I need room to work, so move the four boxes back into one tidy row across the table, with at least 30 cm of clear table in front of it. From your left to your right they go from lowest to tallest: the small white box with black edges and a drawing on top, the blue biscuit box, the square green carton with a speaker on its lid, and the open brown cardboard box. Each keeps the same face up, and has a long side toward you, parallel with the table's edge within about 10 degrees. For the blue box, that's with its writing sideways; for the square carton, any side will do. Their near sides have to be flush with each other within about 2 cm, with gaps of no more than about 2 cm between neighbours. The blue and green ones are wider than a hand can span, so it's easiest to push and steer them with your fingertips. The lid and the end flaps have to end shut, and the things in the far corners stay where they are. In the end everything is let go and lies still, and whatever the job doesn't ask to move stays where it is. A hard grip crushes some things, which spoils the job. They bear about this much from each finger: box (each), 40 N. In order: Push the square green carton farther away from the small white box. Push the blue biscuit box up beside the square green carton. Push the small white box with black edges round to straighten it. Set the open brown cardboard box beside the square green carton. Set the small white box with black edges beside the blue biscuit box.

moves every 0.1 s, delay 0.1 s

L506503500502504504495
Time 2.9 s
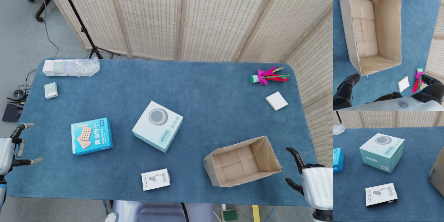C568 R597649264480582554483443580099e616591187 L391655282549573547480457588104e377588202

L512506501505507508495
L519509501507510511500
L522510501508512512500
L525511501508513513500
L526511501508512513500
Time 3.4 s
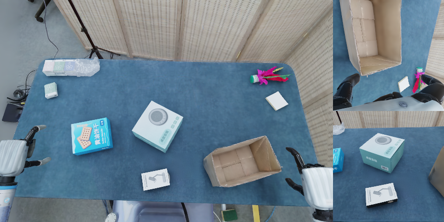C568 R597649264480582554483443580099e616591187 L398659282543576548502446584101e378597203

L528511501508512512500
L527512501508513513500
L528512501508513513500
L529512501508513513500
L529513500508513513500
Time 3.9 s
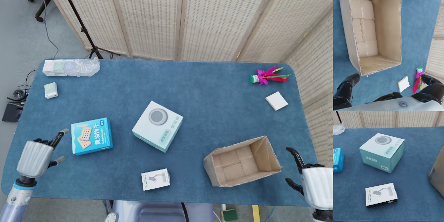C568 R597649264480582554483443580099e616591187 L411665282535579551534438571101e381608207

L529513500508512513500
L530513501508512513500
L530512501508513512500
L530513500508513513500
L530513500508513513500
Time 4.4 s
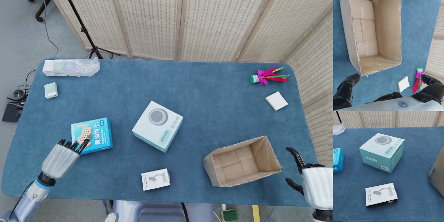C568 R597649264480582554483443580099e616591187 L425672283527578557562441551101e386616213

L531513500507513513500
L530513501508513513500
L530514500507513513500
L530514500508512513500
L531514500508512513500
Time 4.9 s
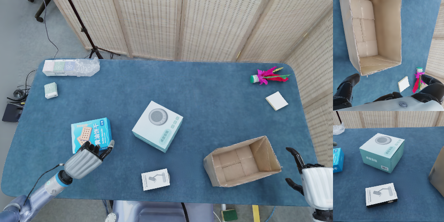C568 R597649264480582554483443580099e616591187 L440679283521575563584453527101e392621220

L531514500507513513500
L530514500507513514500
L530514500508512514500
L531514499507513513500
L531514499507513513500
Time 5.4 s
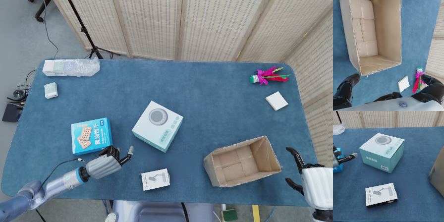C568 R597649264480582554483443580099e616591187 L455686283518569570597474501101e397621228

L529513500507512514500
L529513499507512514500
L526513500508513514500
L525513500507513514500
L523512501507512513500
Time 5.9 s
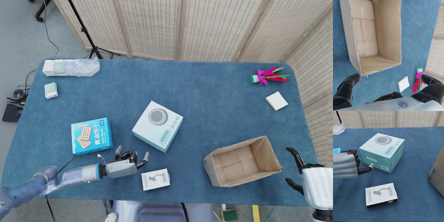C568 R597649264480582554483443580099e616591187 L469693283517563576597500478101e404617238

L519510501507511512500
L513507501505507508500
L511506501504507507500
L509506501504507508500
L509505501504507507500
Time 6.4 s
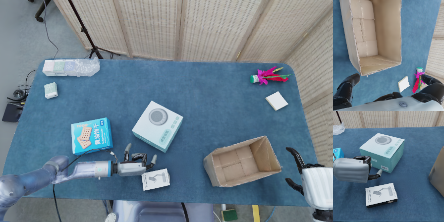C568 R597649264480582554483443580099e616591187 L477697284519558579591520464101e410613244

L507504501503505506500
L504502501502503504500
L503503501503504505500
L503504502504506507500
L505504502504507508500
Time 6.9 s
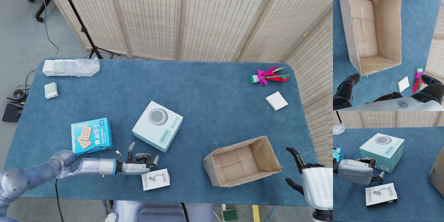C568 R597649264480582554483443580099e616591187 L480699284520555581585531458101e413610247

L504503502504506506500
L502502501502503503500
hold
hold
hold
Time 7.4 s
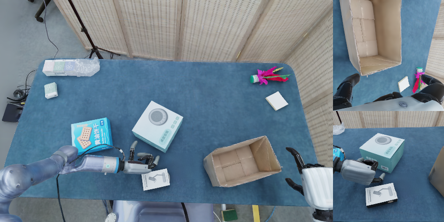C568 R597649264480582554483443580099e616591187 L481700285521554582580538454101e416609249

L505500508
L509500516
L513499521500500499500
L515500521499499498500
L520500519499492498500
L525500517498485498500
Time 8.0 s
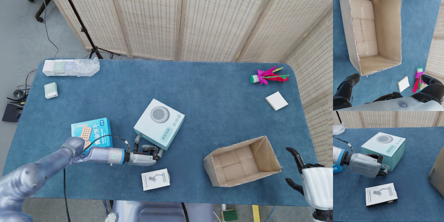C568 R597649264480582554483443580099e616591187 L486700294519554582582537456101e422612250

L525501518497481497500
L522501522498480498500
L519502521497480498500
L518502521497481497500
L513502518498485497500
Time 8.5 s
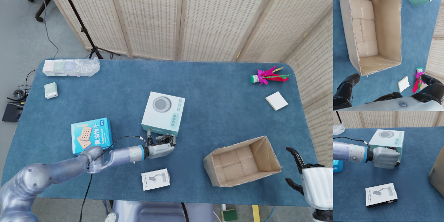C568 R597649264480582554483443580099e616591187 L498700304494556582593533484101e424614250

L509502514498488498500
L503502513498493499500
L500502512498497498500
L498499501498496496481
L499497487496493493481
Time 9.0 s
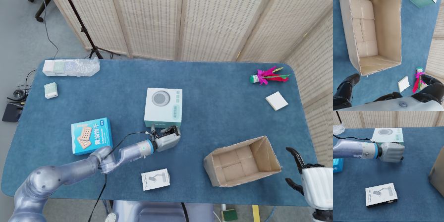C568 R597649264480582554483443580099e616591187 L500701311484559579596529497095e427618249

L493499479492488490494
L485499479491486489500
L478499479490485488500
L473498481490485488500
L468497484491485488500
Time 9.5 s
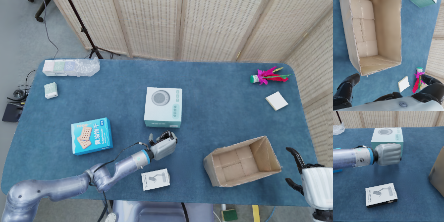C568 R597649264480582554483443580099e616591187 L495700300481572567598512514081e415624240

L466496486492486489500
L475497491495490493500
L475497492496492494500
L470495491495491492500
L467496492496490493500
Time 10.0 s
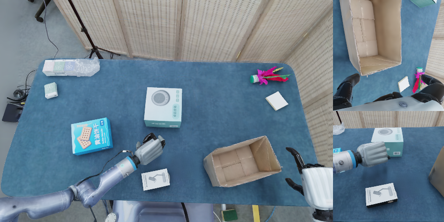C568 R597649264480582554483443580099e616591187 L481698294482582554595500533081e403625230

L467495493496491493500
L466495492495491492500
L462494494496491493500
L477497495498494496500
L476496497498495497500
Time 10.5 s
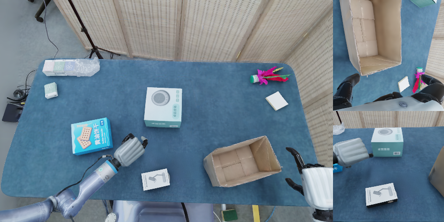C568 R597649264480582554483443580099e616591187 L464696291485589544588491548081e393620223

L471495495496493493500
L461494497497491494500
L474496497498494496500
L475495498498495496500
L469495497497493494500
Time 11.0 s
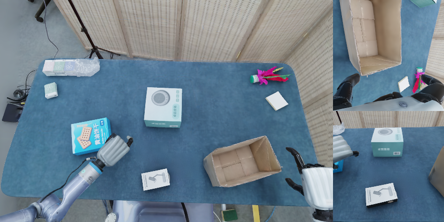C568 R597649264480582554483443580099e616591187 L451694289490592537580486558081e388615219

L461495497497492494500
L473497498498494497500
L473496499498494497500
L469495498496493493500
L461495499497492494500
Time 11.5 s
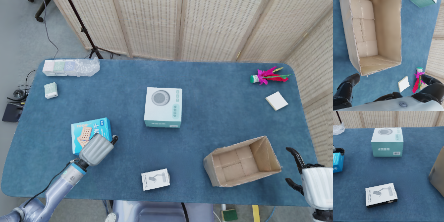C568 R597649264480582554483443580099e616591187 L436692288496595530571482568081e384610215

L473497499498495497500
L474498499498494496500
L468497500497492494500
L460497500496491494500
L474498500498494496500
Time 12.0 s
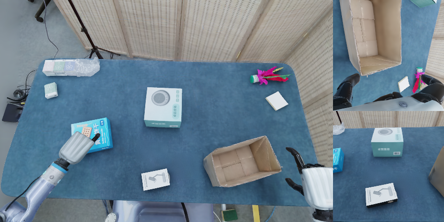C568 R597649264480582554483443580099e616591187 L420690288503597523559479578081e381605212

L474499501498494496500
L470500500496491492500
L464499501496491494500
L466501502495490492500
L464503503495488491500
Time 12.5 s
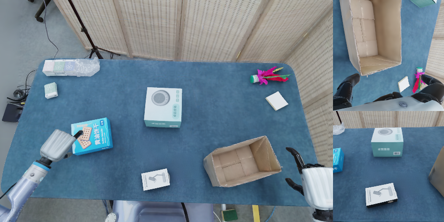C568 R597649264480582554483443580099e616591187 L406690289513598517545479587081e380603211

L474503502497492494500
L478506502496491493500
L477509503494488489500
L477512505494487489500
L483515505494487489500
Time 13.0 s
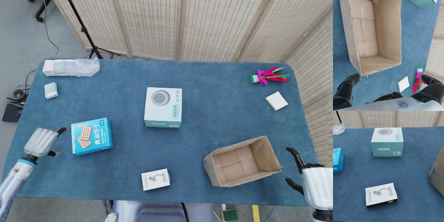C568 R597649264480582554483443580099e616591187 L392693291527595512523481596081e381604211

L491517505494487488500
L494517505494487488500
L499510504496493493500
L501509503497494494500
L502509504497492492500
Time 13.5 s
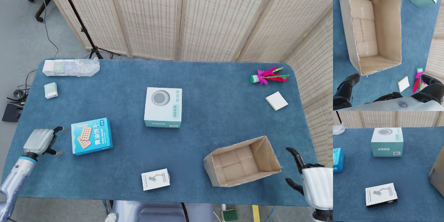C568 R597649264480582554483443580099e616591187 L388700293542590510501489599081e383608213

L503510502496493493500
L502506502497495495500
L503506502498495494500
L505506502498494493500
L504506502497494494500
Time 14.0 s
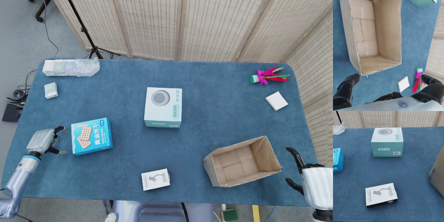C568 R597649264480582554483443580099e616591187 L389704294551585510489495599081e384610214

L504506502497494494500
L504504501498496495500
L503502501499498497500
L502500501
hold
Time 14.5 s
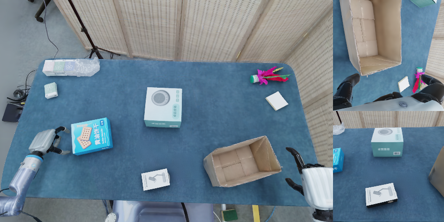C568 R597649264480582554483443580099e616591187 L390706294556582511482500598081e384611214

hold
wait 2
L508500502
L516500504
L523499507500502499500
L525499510500504499500
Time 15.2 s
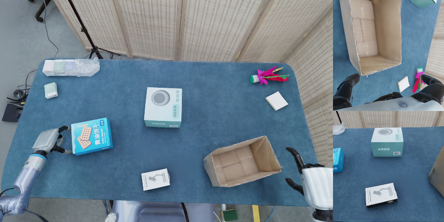C568 R597649264480582554483443580099e616591187 L395706295556582510482500598081e384611215

L529500511500506500500
L533500512500507499500
L535500512500508499500
L534500511500508500500
L535500509500508499500
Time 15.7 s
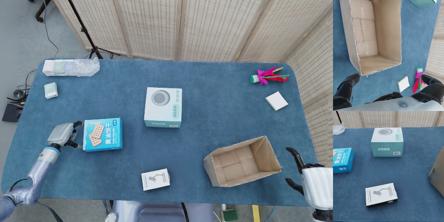C568 R597649264480582554483443580099e616591187 L409706301557582504493500600081e387612220

L535500508500508499500
L534500507500508500500
L534500506500508500500
L529501503500505499500
L523501501
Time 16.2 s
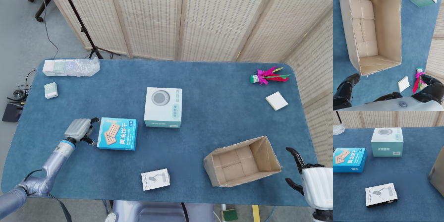C568 R597649264480582554483443580099e616591187 L426705304557582497506499600081e390613225

L517500500
L515499500
L499493499502505503520
L486486499505509505520
L478482498508511510509
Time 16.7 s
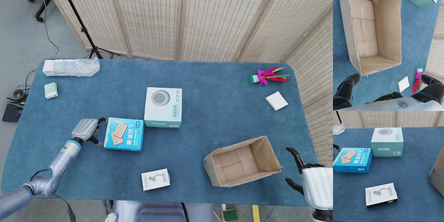C568 R597649264480582554483443580099e616591187 L431704304556583495512498599089e391612226

L479484493509513512500
L489487489509513511500
L493489488509513511500
L501491486509513509500
L504493485509514510500
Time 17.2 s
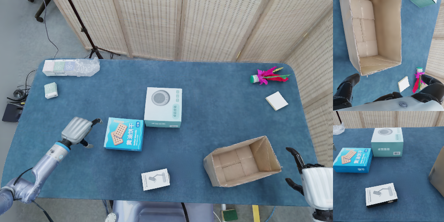C568 R597649264480582554483443580099e616591187 L424696300538592499535486593093e387607224

L509496483509514510500
L510496483509513510500
L512497482508513509500
L513497482508513509500
L514498482509513510500
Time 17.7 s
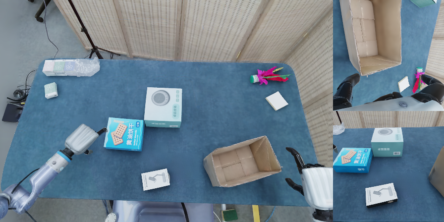C568 R597649264480582554483443580099e616591187 L429694292521597508560481578093e386606222

L515498481509513510500
L515499482508513509500
L514500483508513509500
L514501485508513510500
L516502485508513510500
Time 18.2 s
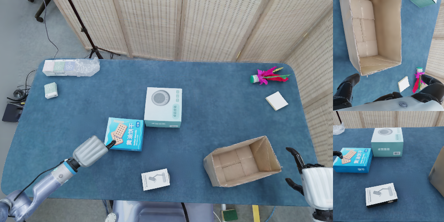C568 R597649264480582554483443580099e616591187 L436694283506597522580482557093e385606221

L516503486508513510500
L516504488508513509500
L516505490508513510500
L516506492509514510500
L516508493508514510500
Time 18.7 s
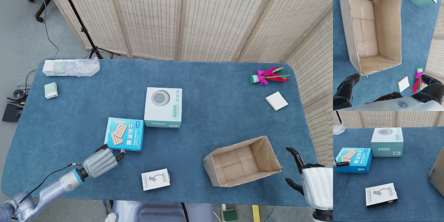C568 R597649264480582554483443580099e616591187 L444696278495593538594491534093e386606222

L515509495508513511500
L514510498508512511500
L514511499508512510500
L508508500505508506500
L505507501504507505500
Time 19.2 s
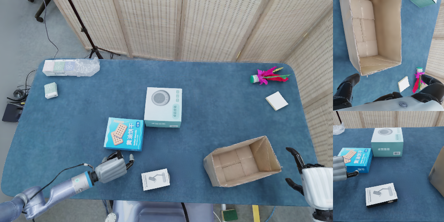C568 R597649264480582554483443580099e616591187 L451700277489584553599505513093e389609226

L505507502505507507500
L506507502505507506500
L504505501503505504500
L502504502503505504500
L502505503504506506500
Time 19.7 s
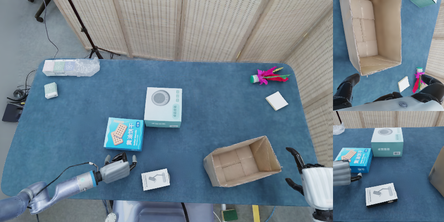C568 R597649264480582554483443580099e616591187 L453703278488579560599513503093e391610229

L502506504505507506500
L502506503504506506500
L501503502503504503500
hold
hold
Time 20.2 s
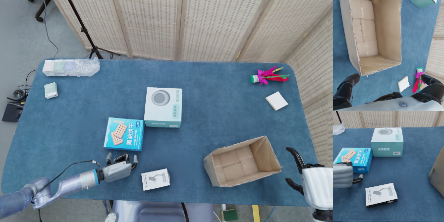C568 R597649264480582554483443580099e616591187 L454705279487573567598521495093e393610231

hold
hold
L499500508
L499500516500502500500
L501499524
L503499526500501501500
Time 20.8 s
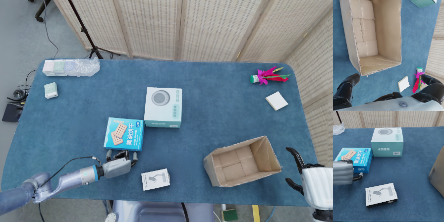C568 R597649264480582554483443580099e616591187 L453705284488574566598521494093e396611234

L503499531499499501500
L502498536499498501500
L502498526
L502498525500499501500
L502500531498499501500
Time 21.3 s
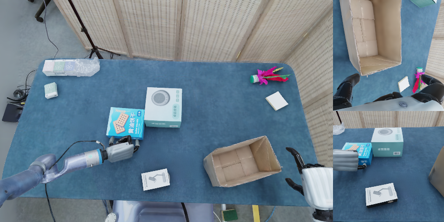C568 R597649264480582554483443580099e616591187 L455705298486575564597522495093e403611240

L501498526
L502498518
L502500517499500500500
L501498518
L501499514
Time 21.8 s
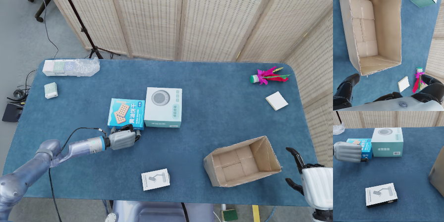C568 R597649264480582554483443580099e616591187 L455704310484577562597523496093e410614244

L501497501496498497500
L501493491492496494500
L498488487489493492500
L496485486488491491500
L494483485488489492500
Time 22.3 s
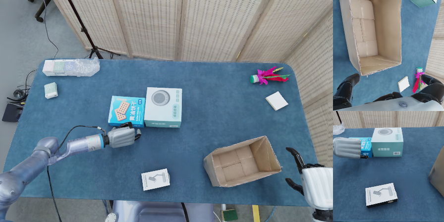C568 R597649264480582554483443580099e616591187 L456701307488585551599514501093e409611245

L494482486488488493500
L495480487487487494500
L496479489488486494500
L497479490489486495500
L498480490488486497500
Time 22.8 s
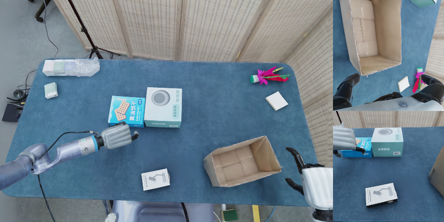C568 R597649264480582554483443580099e616591187 L455692299490596527598504520093e400596243

L500481491488485498500
L503480493489484498500
L505482492489484498500
L506483492489484499500
L508486491489483500500
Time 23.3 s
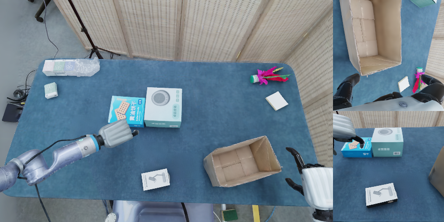C568 R597649264480582554483443580099e616591187 L457682294489599505589507544093e397583240

L511488490489483499500
R497502502498500499460 L514492487488481498500
R493504505496500497460 L515492489489481499500
R488506509494499496478 L516495488490481500500
R486507510492499496494 L517497489492482501500
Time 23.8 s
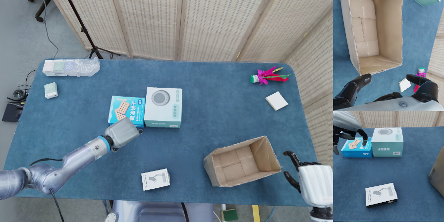C568 R595650266483584551482446582057e616589189 L464677289490598484572518567093e405573245

R483508512492499496500 L520501485493482501500
R481510513491499496500 L521504484494482501500
R480510514491499495500 L521508480494482502500
R480509514492499495500 L521510479495482502500
R480509514492499496500 L522513476496482501500
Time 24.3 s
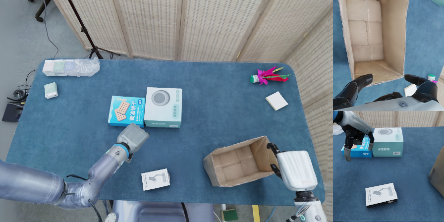C568 R587655272491592537476462589053e615584196 L474678280496595470546528584093e429570254

R480508514491499496500 L521515476497482501500
R487504509495499498500 L513510485498490501500
R487504509495499498500 L511511485500490501500
R485508511493500496500 L514516481501485501500
R484504510495499498500 L513514480499490501500
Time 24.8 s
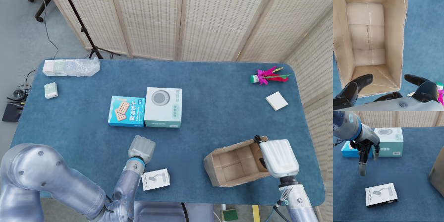C568 R580659278498597525473475593053e614582204 L483685270504594467522531592093e449580256

R486506509495499498500 L510512484501489501500
R486507510494500497500 L509514485503487500500
R484504509495499498500 L509515481502490500500
R487505507495499498500 L506512486503490501500
R490505507495499498500 L505509489503491501500
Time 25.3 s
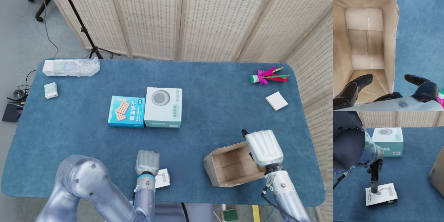C568 R573662283503599516471486595053e611581212 L488692261511595471503528596093e464593253

R490504506496499498500 L504508490503492500500
R493503505497500498500 L503506493503494500500
R500500500500500500500 L500500500500500500500
R500500500500500500500 L500500500500500500500
R502502500 L500497499
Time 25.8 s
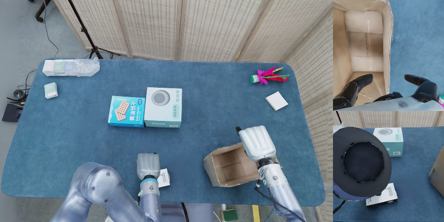C568 R570664285505599511470491595053e609580217 L489694261514596477494524597093e468599250

L499497500
L499498502e499498501
hold
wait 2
L499500501498505498500
L499500502496510495500
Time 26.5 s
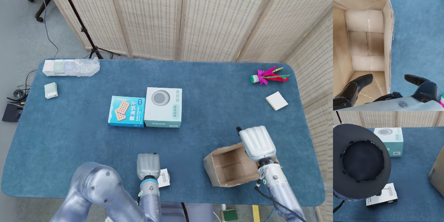C568 R571664285506599510471492595053e609580217 L489694261514596476495525597093e467598251

L500501503497513493500
L502502502497515492500
L504502499499517492500
L505502498500517492500
L505504495501517492500
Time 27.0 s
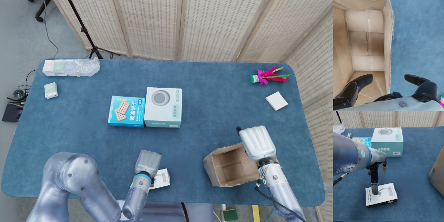C568 R571664285506599510470492595053e609580217 L491694261519593468524527593093e457594255

L505503495503517491500
L506503491505517492500
L506503491506516492500
L507504488506516491500
L507504489507516491500
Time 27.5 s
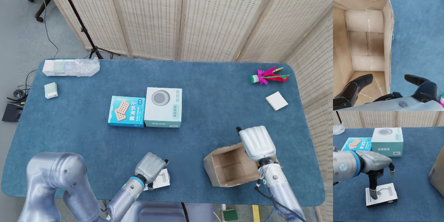C568 R571664285506599510470492595053e609580217 L494696258523592468554515583093e449599256

L508504486507516491500
L508505486508515491500
L507506485509515491500e488528492
L507507484509514491500e488528490
L506510485509514492500
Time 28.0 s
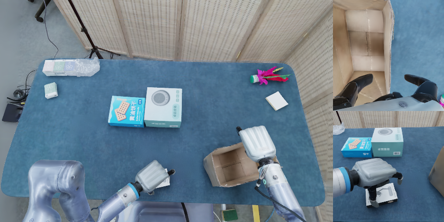C568 R571664285506599510470492595053e609580217 L498698251530592475576493565093e444611253

L506511487509513492500
L504510491508511493500
L502509494506509495500
L500506501504506497500e487509494
L498504505502503498500e486504497
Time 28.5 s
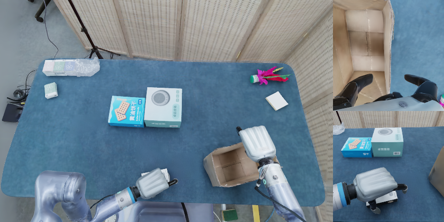C568 R571664285506599510470492595053e609580217 L500703247537591480585476547093e441622248

L496502512502499499500
L495500516502497500500
L493500521502493501500
L491500526503490502500
L490500526503489502500e487499499
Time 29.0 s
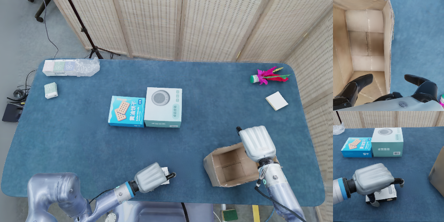C568 R571664285506599510470492595053e609580217 L498704255538592486583474550093e437622248

L489500526503488502500e486499499
L489500526502488502500
L490500526502489502500
L490500526503489503500
L490500525503489503500
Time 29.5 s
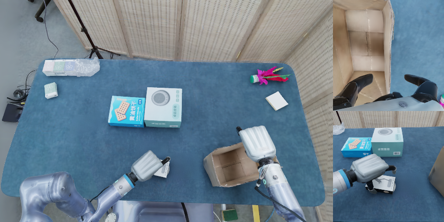C568 R571664285506599510470492595053e609580217 L493704268535593498572474564093e433622248

L494500514501493501500
L495501510501495501500
L494501512501495501500e493501498
L496498506497492504500e495495502
L498495499494490506500
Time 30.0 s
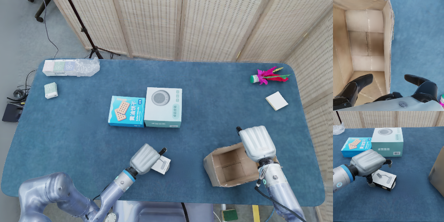C568 R571664285506599510470492595053e609580217 L490704276531595504565475572093e432622248

L502492496491488506500
L500492498490486508500
L499491499489486508500
L498491499489486508500
L498491502490485508500
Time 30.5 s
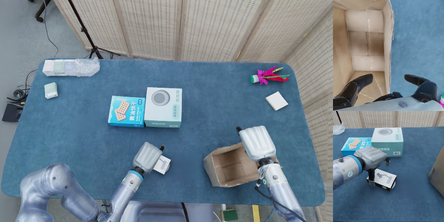C568 R571664285506599510470492595053e609580217 L489700275517598494549497587093e436615252

L498491503490485508500
L499494502494491504500
L500498500498497501500
hold
hold
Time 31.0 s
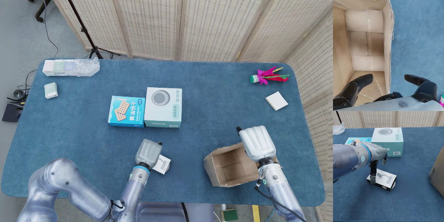C568 R571664285506599510470492595053e608580217 L488698275509599486534510594093e440610254

hold
R494504503496500498500 L504501497500505500500
R489507506492499496500 L508502493500509500500
R488513504495499498500 L506509495500507500500
R496519501 L502515498500504500500
R501520499499500500488 L499517499500502500494
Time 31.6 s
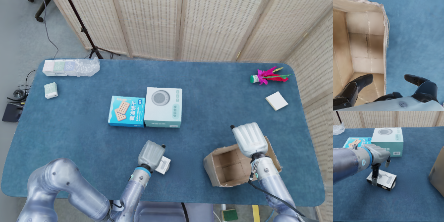C568 R567668287510599504469499595052e605580222 L490700274508599485542510590093e440610254

R502516499499500499488 L499515499500501500494
R502513499499500500486 L500512500500500500491
R501511498500500500490 L500510500500500500493
R502506499500501500469 L499505500500500500460
R501502498499501500472 L499502499499500500463
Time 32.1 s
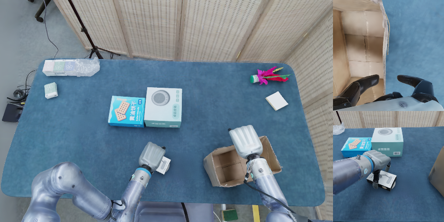C568 R567675287510599504469500595018e605587224 L490706274508599485543510590076e441614252

R502500500 L500501500499500500486
L499501500500500500485
L499501500500500500485
hold
R501497500 L499498500
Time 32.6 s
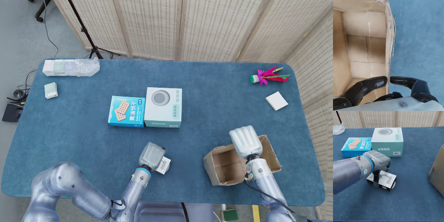C568 R567675286510599503470500595003e605586224 L490706274508599485543510590066e440614252

R501494500 L499495500
R499488500 L500488500
R498484500 L501482501
R499489501 L501488502
R499496500 L500496502
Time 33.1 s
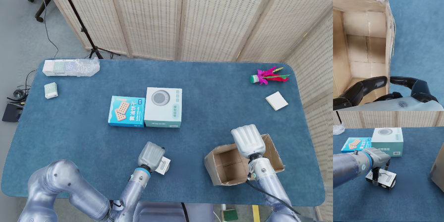C568 R568671287510599503470500595003e605583223 L490702273508598484543511590066e440611254

hold
hold
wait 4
R497500509 L486499504
R494500517 L472499508500499500490
R494500514 L474501508
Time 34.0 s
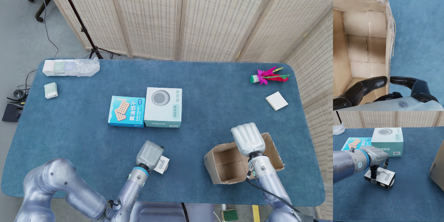C568 R567670289510599503470500595003e604582225 L487701275508599485543510590066e437610254

R494501514500502500500 L476501506500497500490
R493501519500504500500 L471501505499497499490
R491499523501504501500 L462501508500496500490
R495500514 L476501505
R496501515500503500500 L477501504499496500490
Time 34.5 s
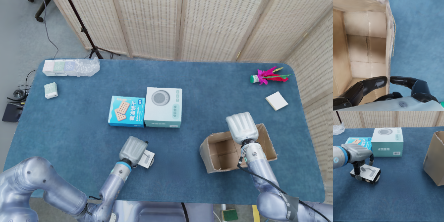C568 R564670298510599503474500597003e599583231 L472701279509599486539510592066e427606254

R494502520499505500500 L471501505499495500490
R491500524500505500500 L461501508500494501490
R494500515500503500500 L477501504500496500490
R495501515500504500500 L477501505500496500490
R495501520500506500500 L470501507500494500490
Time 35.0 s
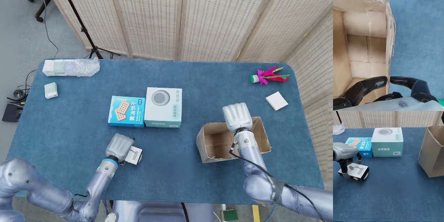C568 R561670307511599502481500598003e593584237 L459701282510598486532510594066e419603252

R492500524500507501500 L460501510500492501490
R496500515500505501500 L476501505500495500490
R495501515500504500500 L477501506500495501490
R494502520500505500500 L471501509500494500490
R491500524500505501500 L462500512500492500490
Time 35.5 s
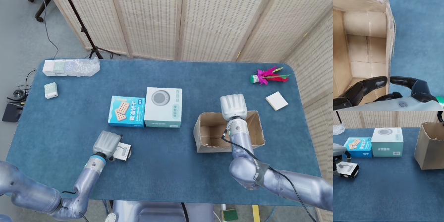C568 R559670317511599501491500600003e586586243 L445701286512598487522510597066e412600250

R495500515500504500500 L475501506500495500490
R494500515500503500500 L477501508500495501490
R493501519499503500500 L472501512499494500490
R490500523500504501500 L464500517500492501490
R493501515 L476501510500495501490
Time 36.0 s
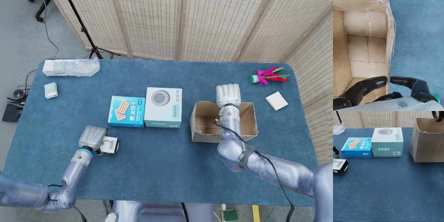C568 R556670327511599500498500600003e577588247 L431701292513598488511510599066e407596248

R493502513 L480501512500496500490e492498495
R494502516 L477501519500495499490
R490502519 L471499526500494500490
R494502512 L482501515499496500490
R495503509 L490501519
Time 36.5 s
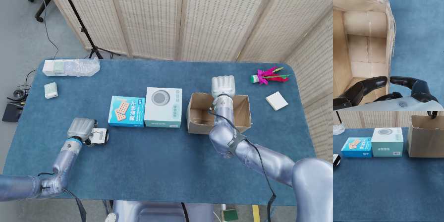C568 R553670335511599500500500600003e571591250 L419701301513599490503510599066e405594247

R495504512 L493501529
R493504513 L491499535
R493504512 L498504532
R494505512 L504507531
R494505510 L507507525
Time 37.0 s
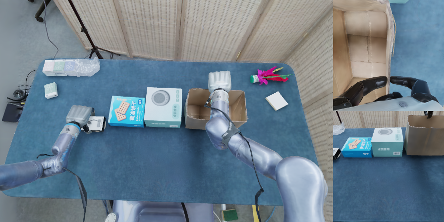C568 R551672341511599500500500600003e566594251 L415702316513599490502510599066e408596248

R495505509 L506507518
R497505506 L506507511
R497505504 L505506509
R499505502 L503506506
R499505500 L502507502
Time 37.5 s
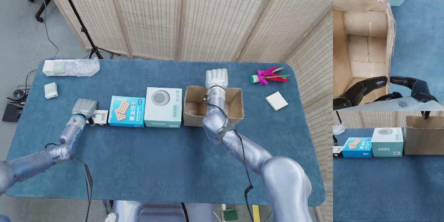C568 R549674345510599500500500600003e561597251 L418705324513599489502511599066e412600250

R500503500500500500536 L501505500500499500528
R501502500500501500536 L499502499500499500528
R501501500500501500520 L500502499500500500515
R500502499500500500506 L500501499500500500505
L500502499
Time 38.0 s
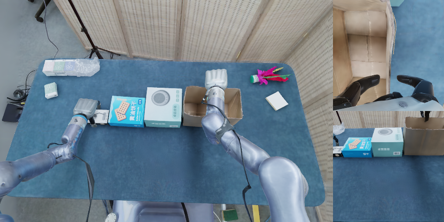C568 R549675345510599500500500600029e561598251 L418706324513599490502510599082e413602250

R500502499 L499502499
R501502499
R501493499499500500527 L499493499500500500512
R501485500500500500527 L500484499500500500512
R503468500501500500540 L497468501500500500507
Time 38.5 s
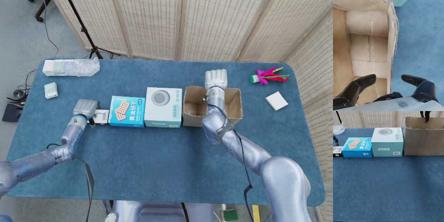C568 R549673344510599500500500600047e562596251 L418705323514598489502511599090e412599250

R504459498500500500540 L494458500
R514451494501500500528 L484452495
R521451488501500501513 L477451488
R517471492500501500506 L484470493
R507491498 L494491498
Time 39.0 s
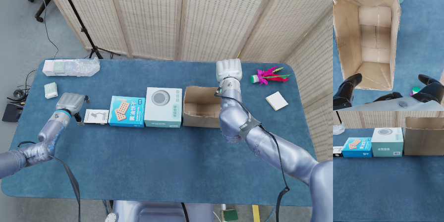C568 R555653341511599500500500600092e571580249 L412684321513599489502510599092e406581248

R497502498 L502502497
R498500500 L501501499
hold
hold
hold
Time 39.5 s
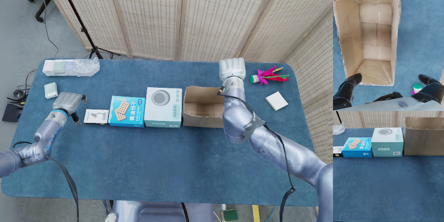C568 R556652341510599500501500600092e572578249 L411683320513599489502511599092e405579247

hold
hold
hold
hold
hold
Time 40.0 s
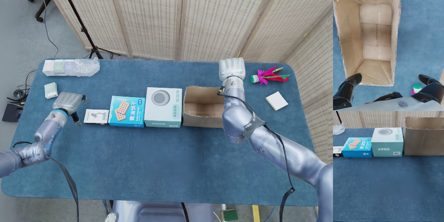C568 R556652341510599500500500600093e572578249 L411683320514599489502511599092e405579247

hold
hold
hold
hold
hold
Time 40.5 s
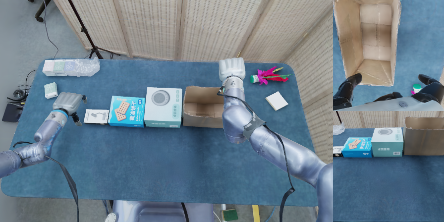C568 R556652341510599500500500600093e572578249 L411683320514598489502511599092e405579247

done
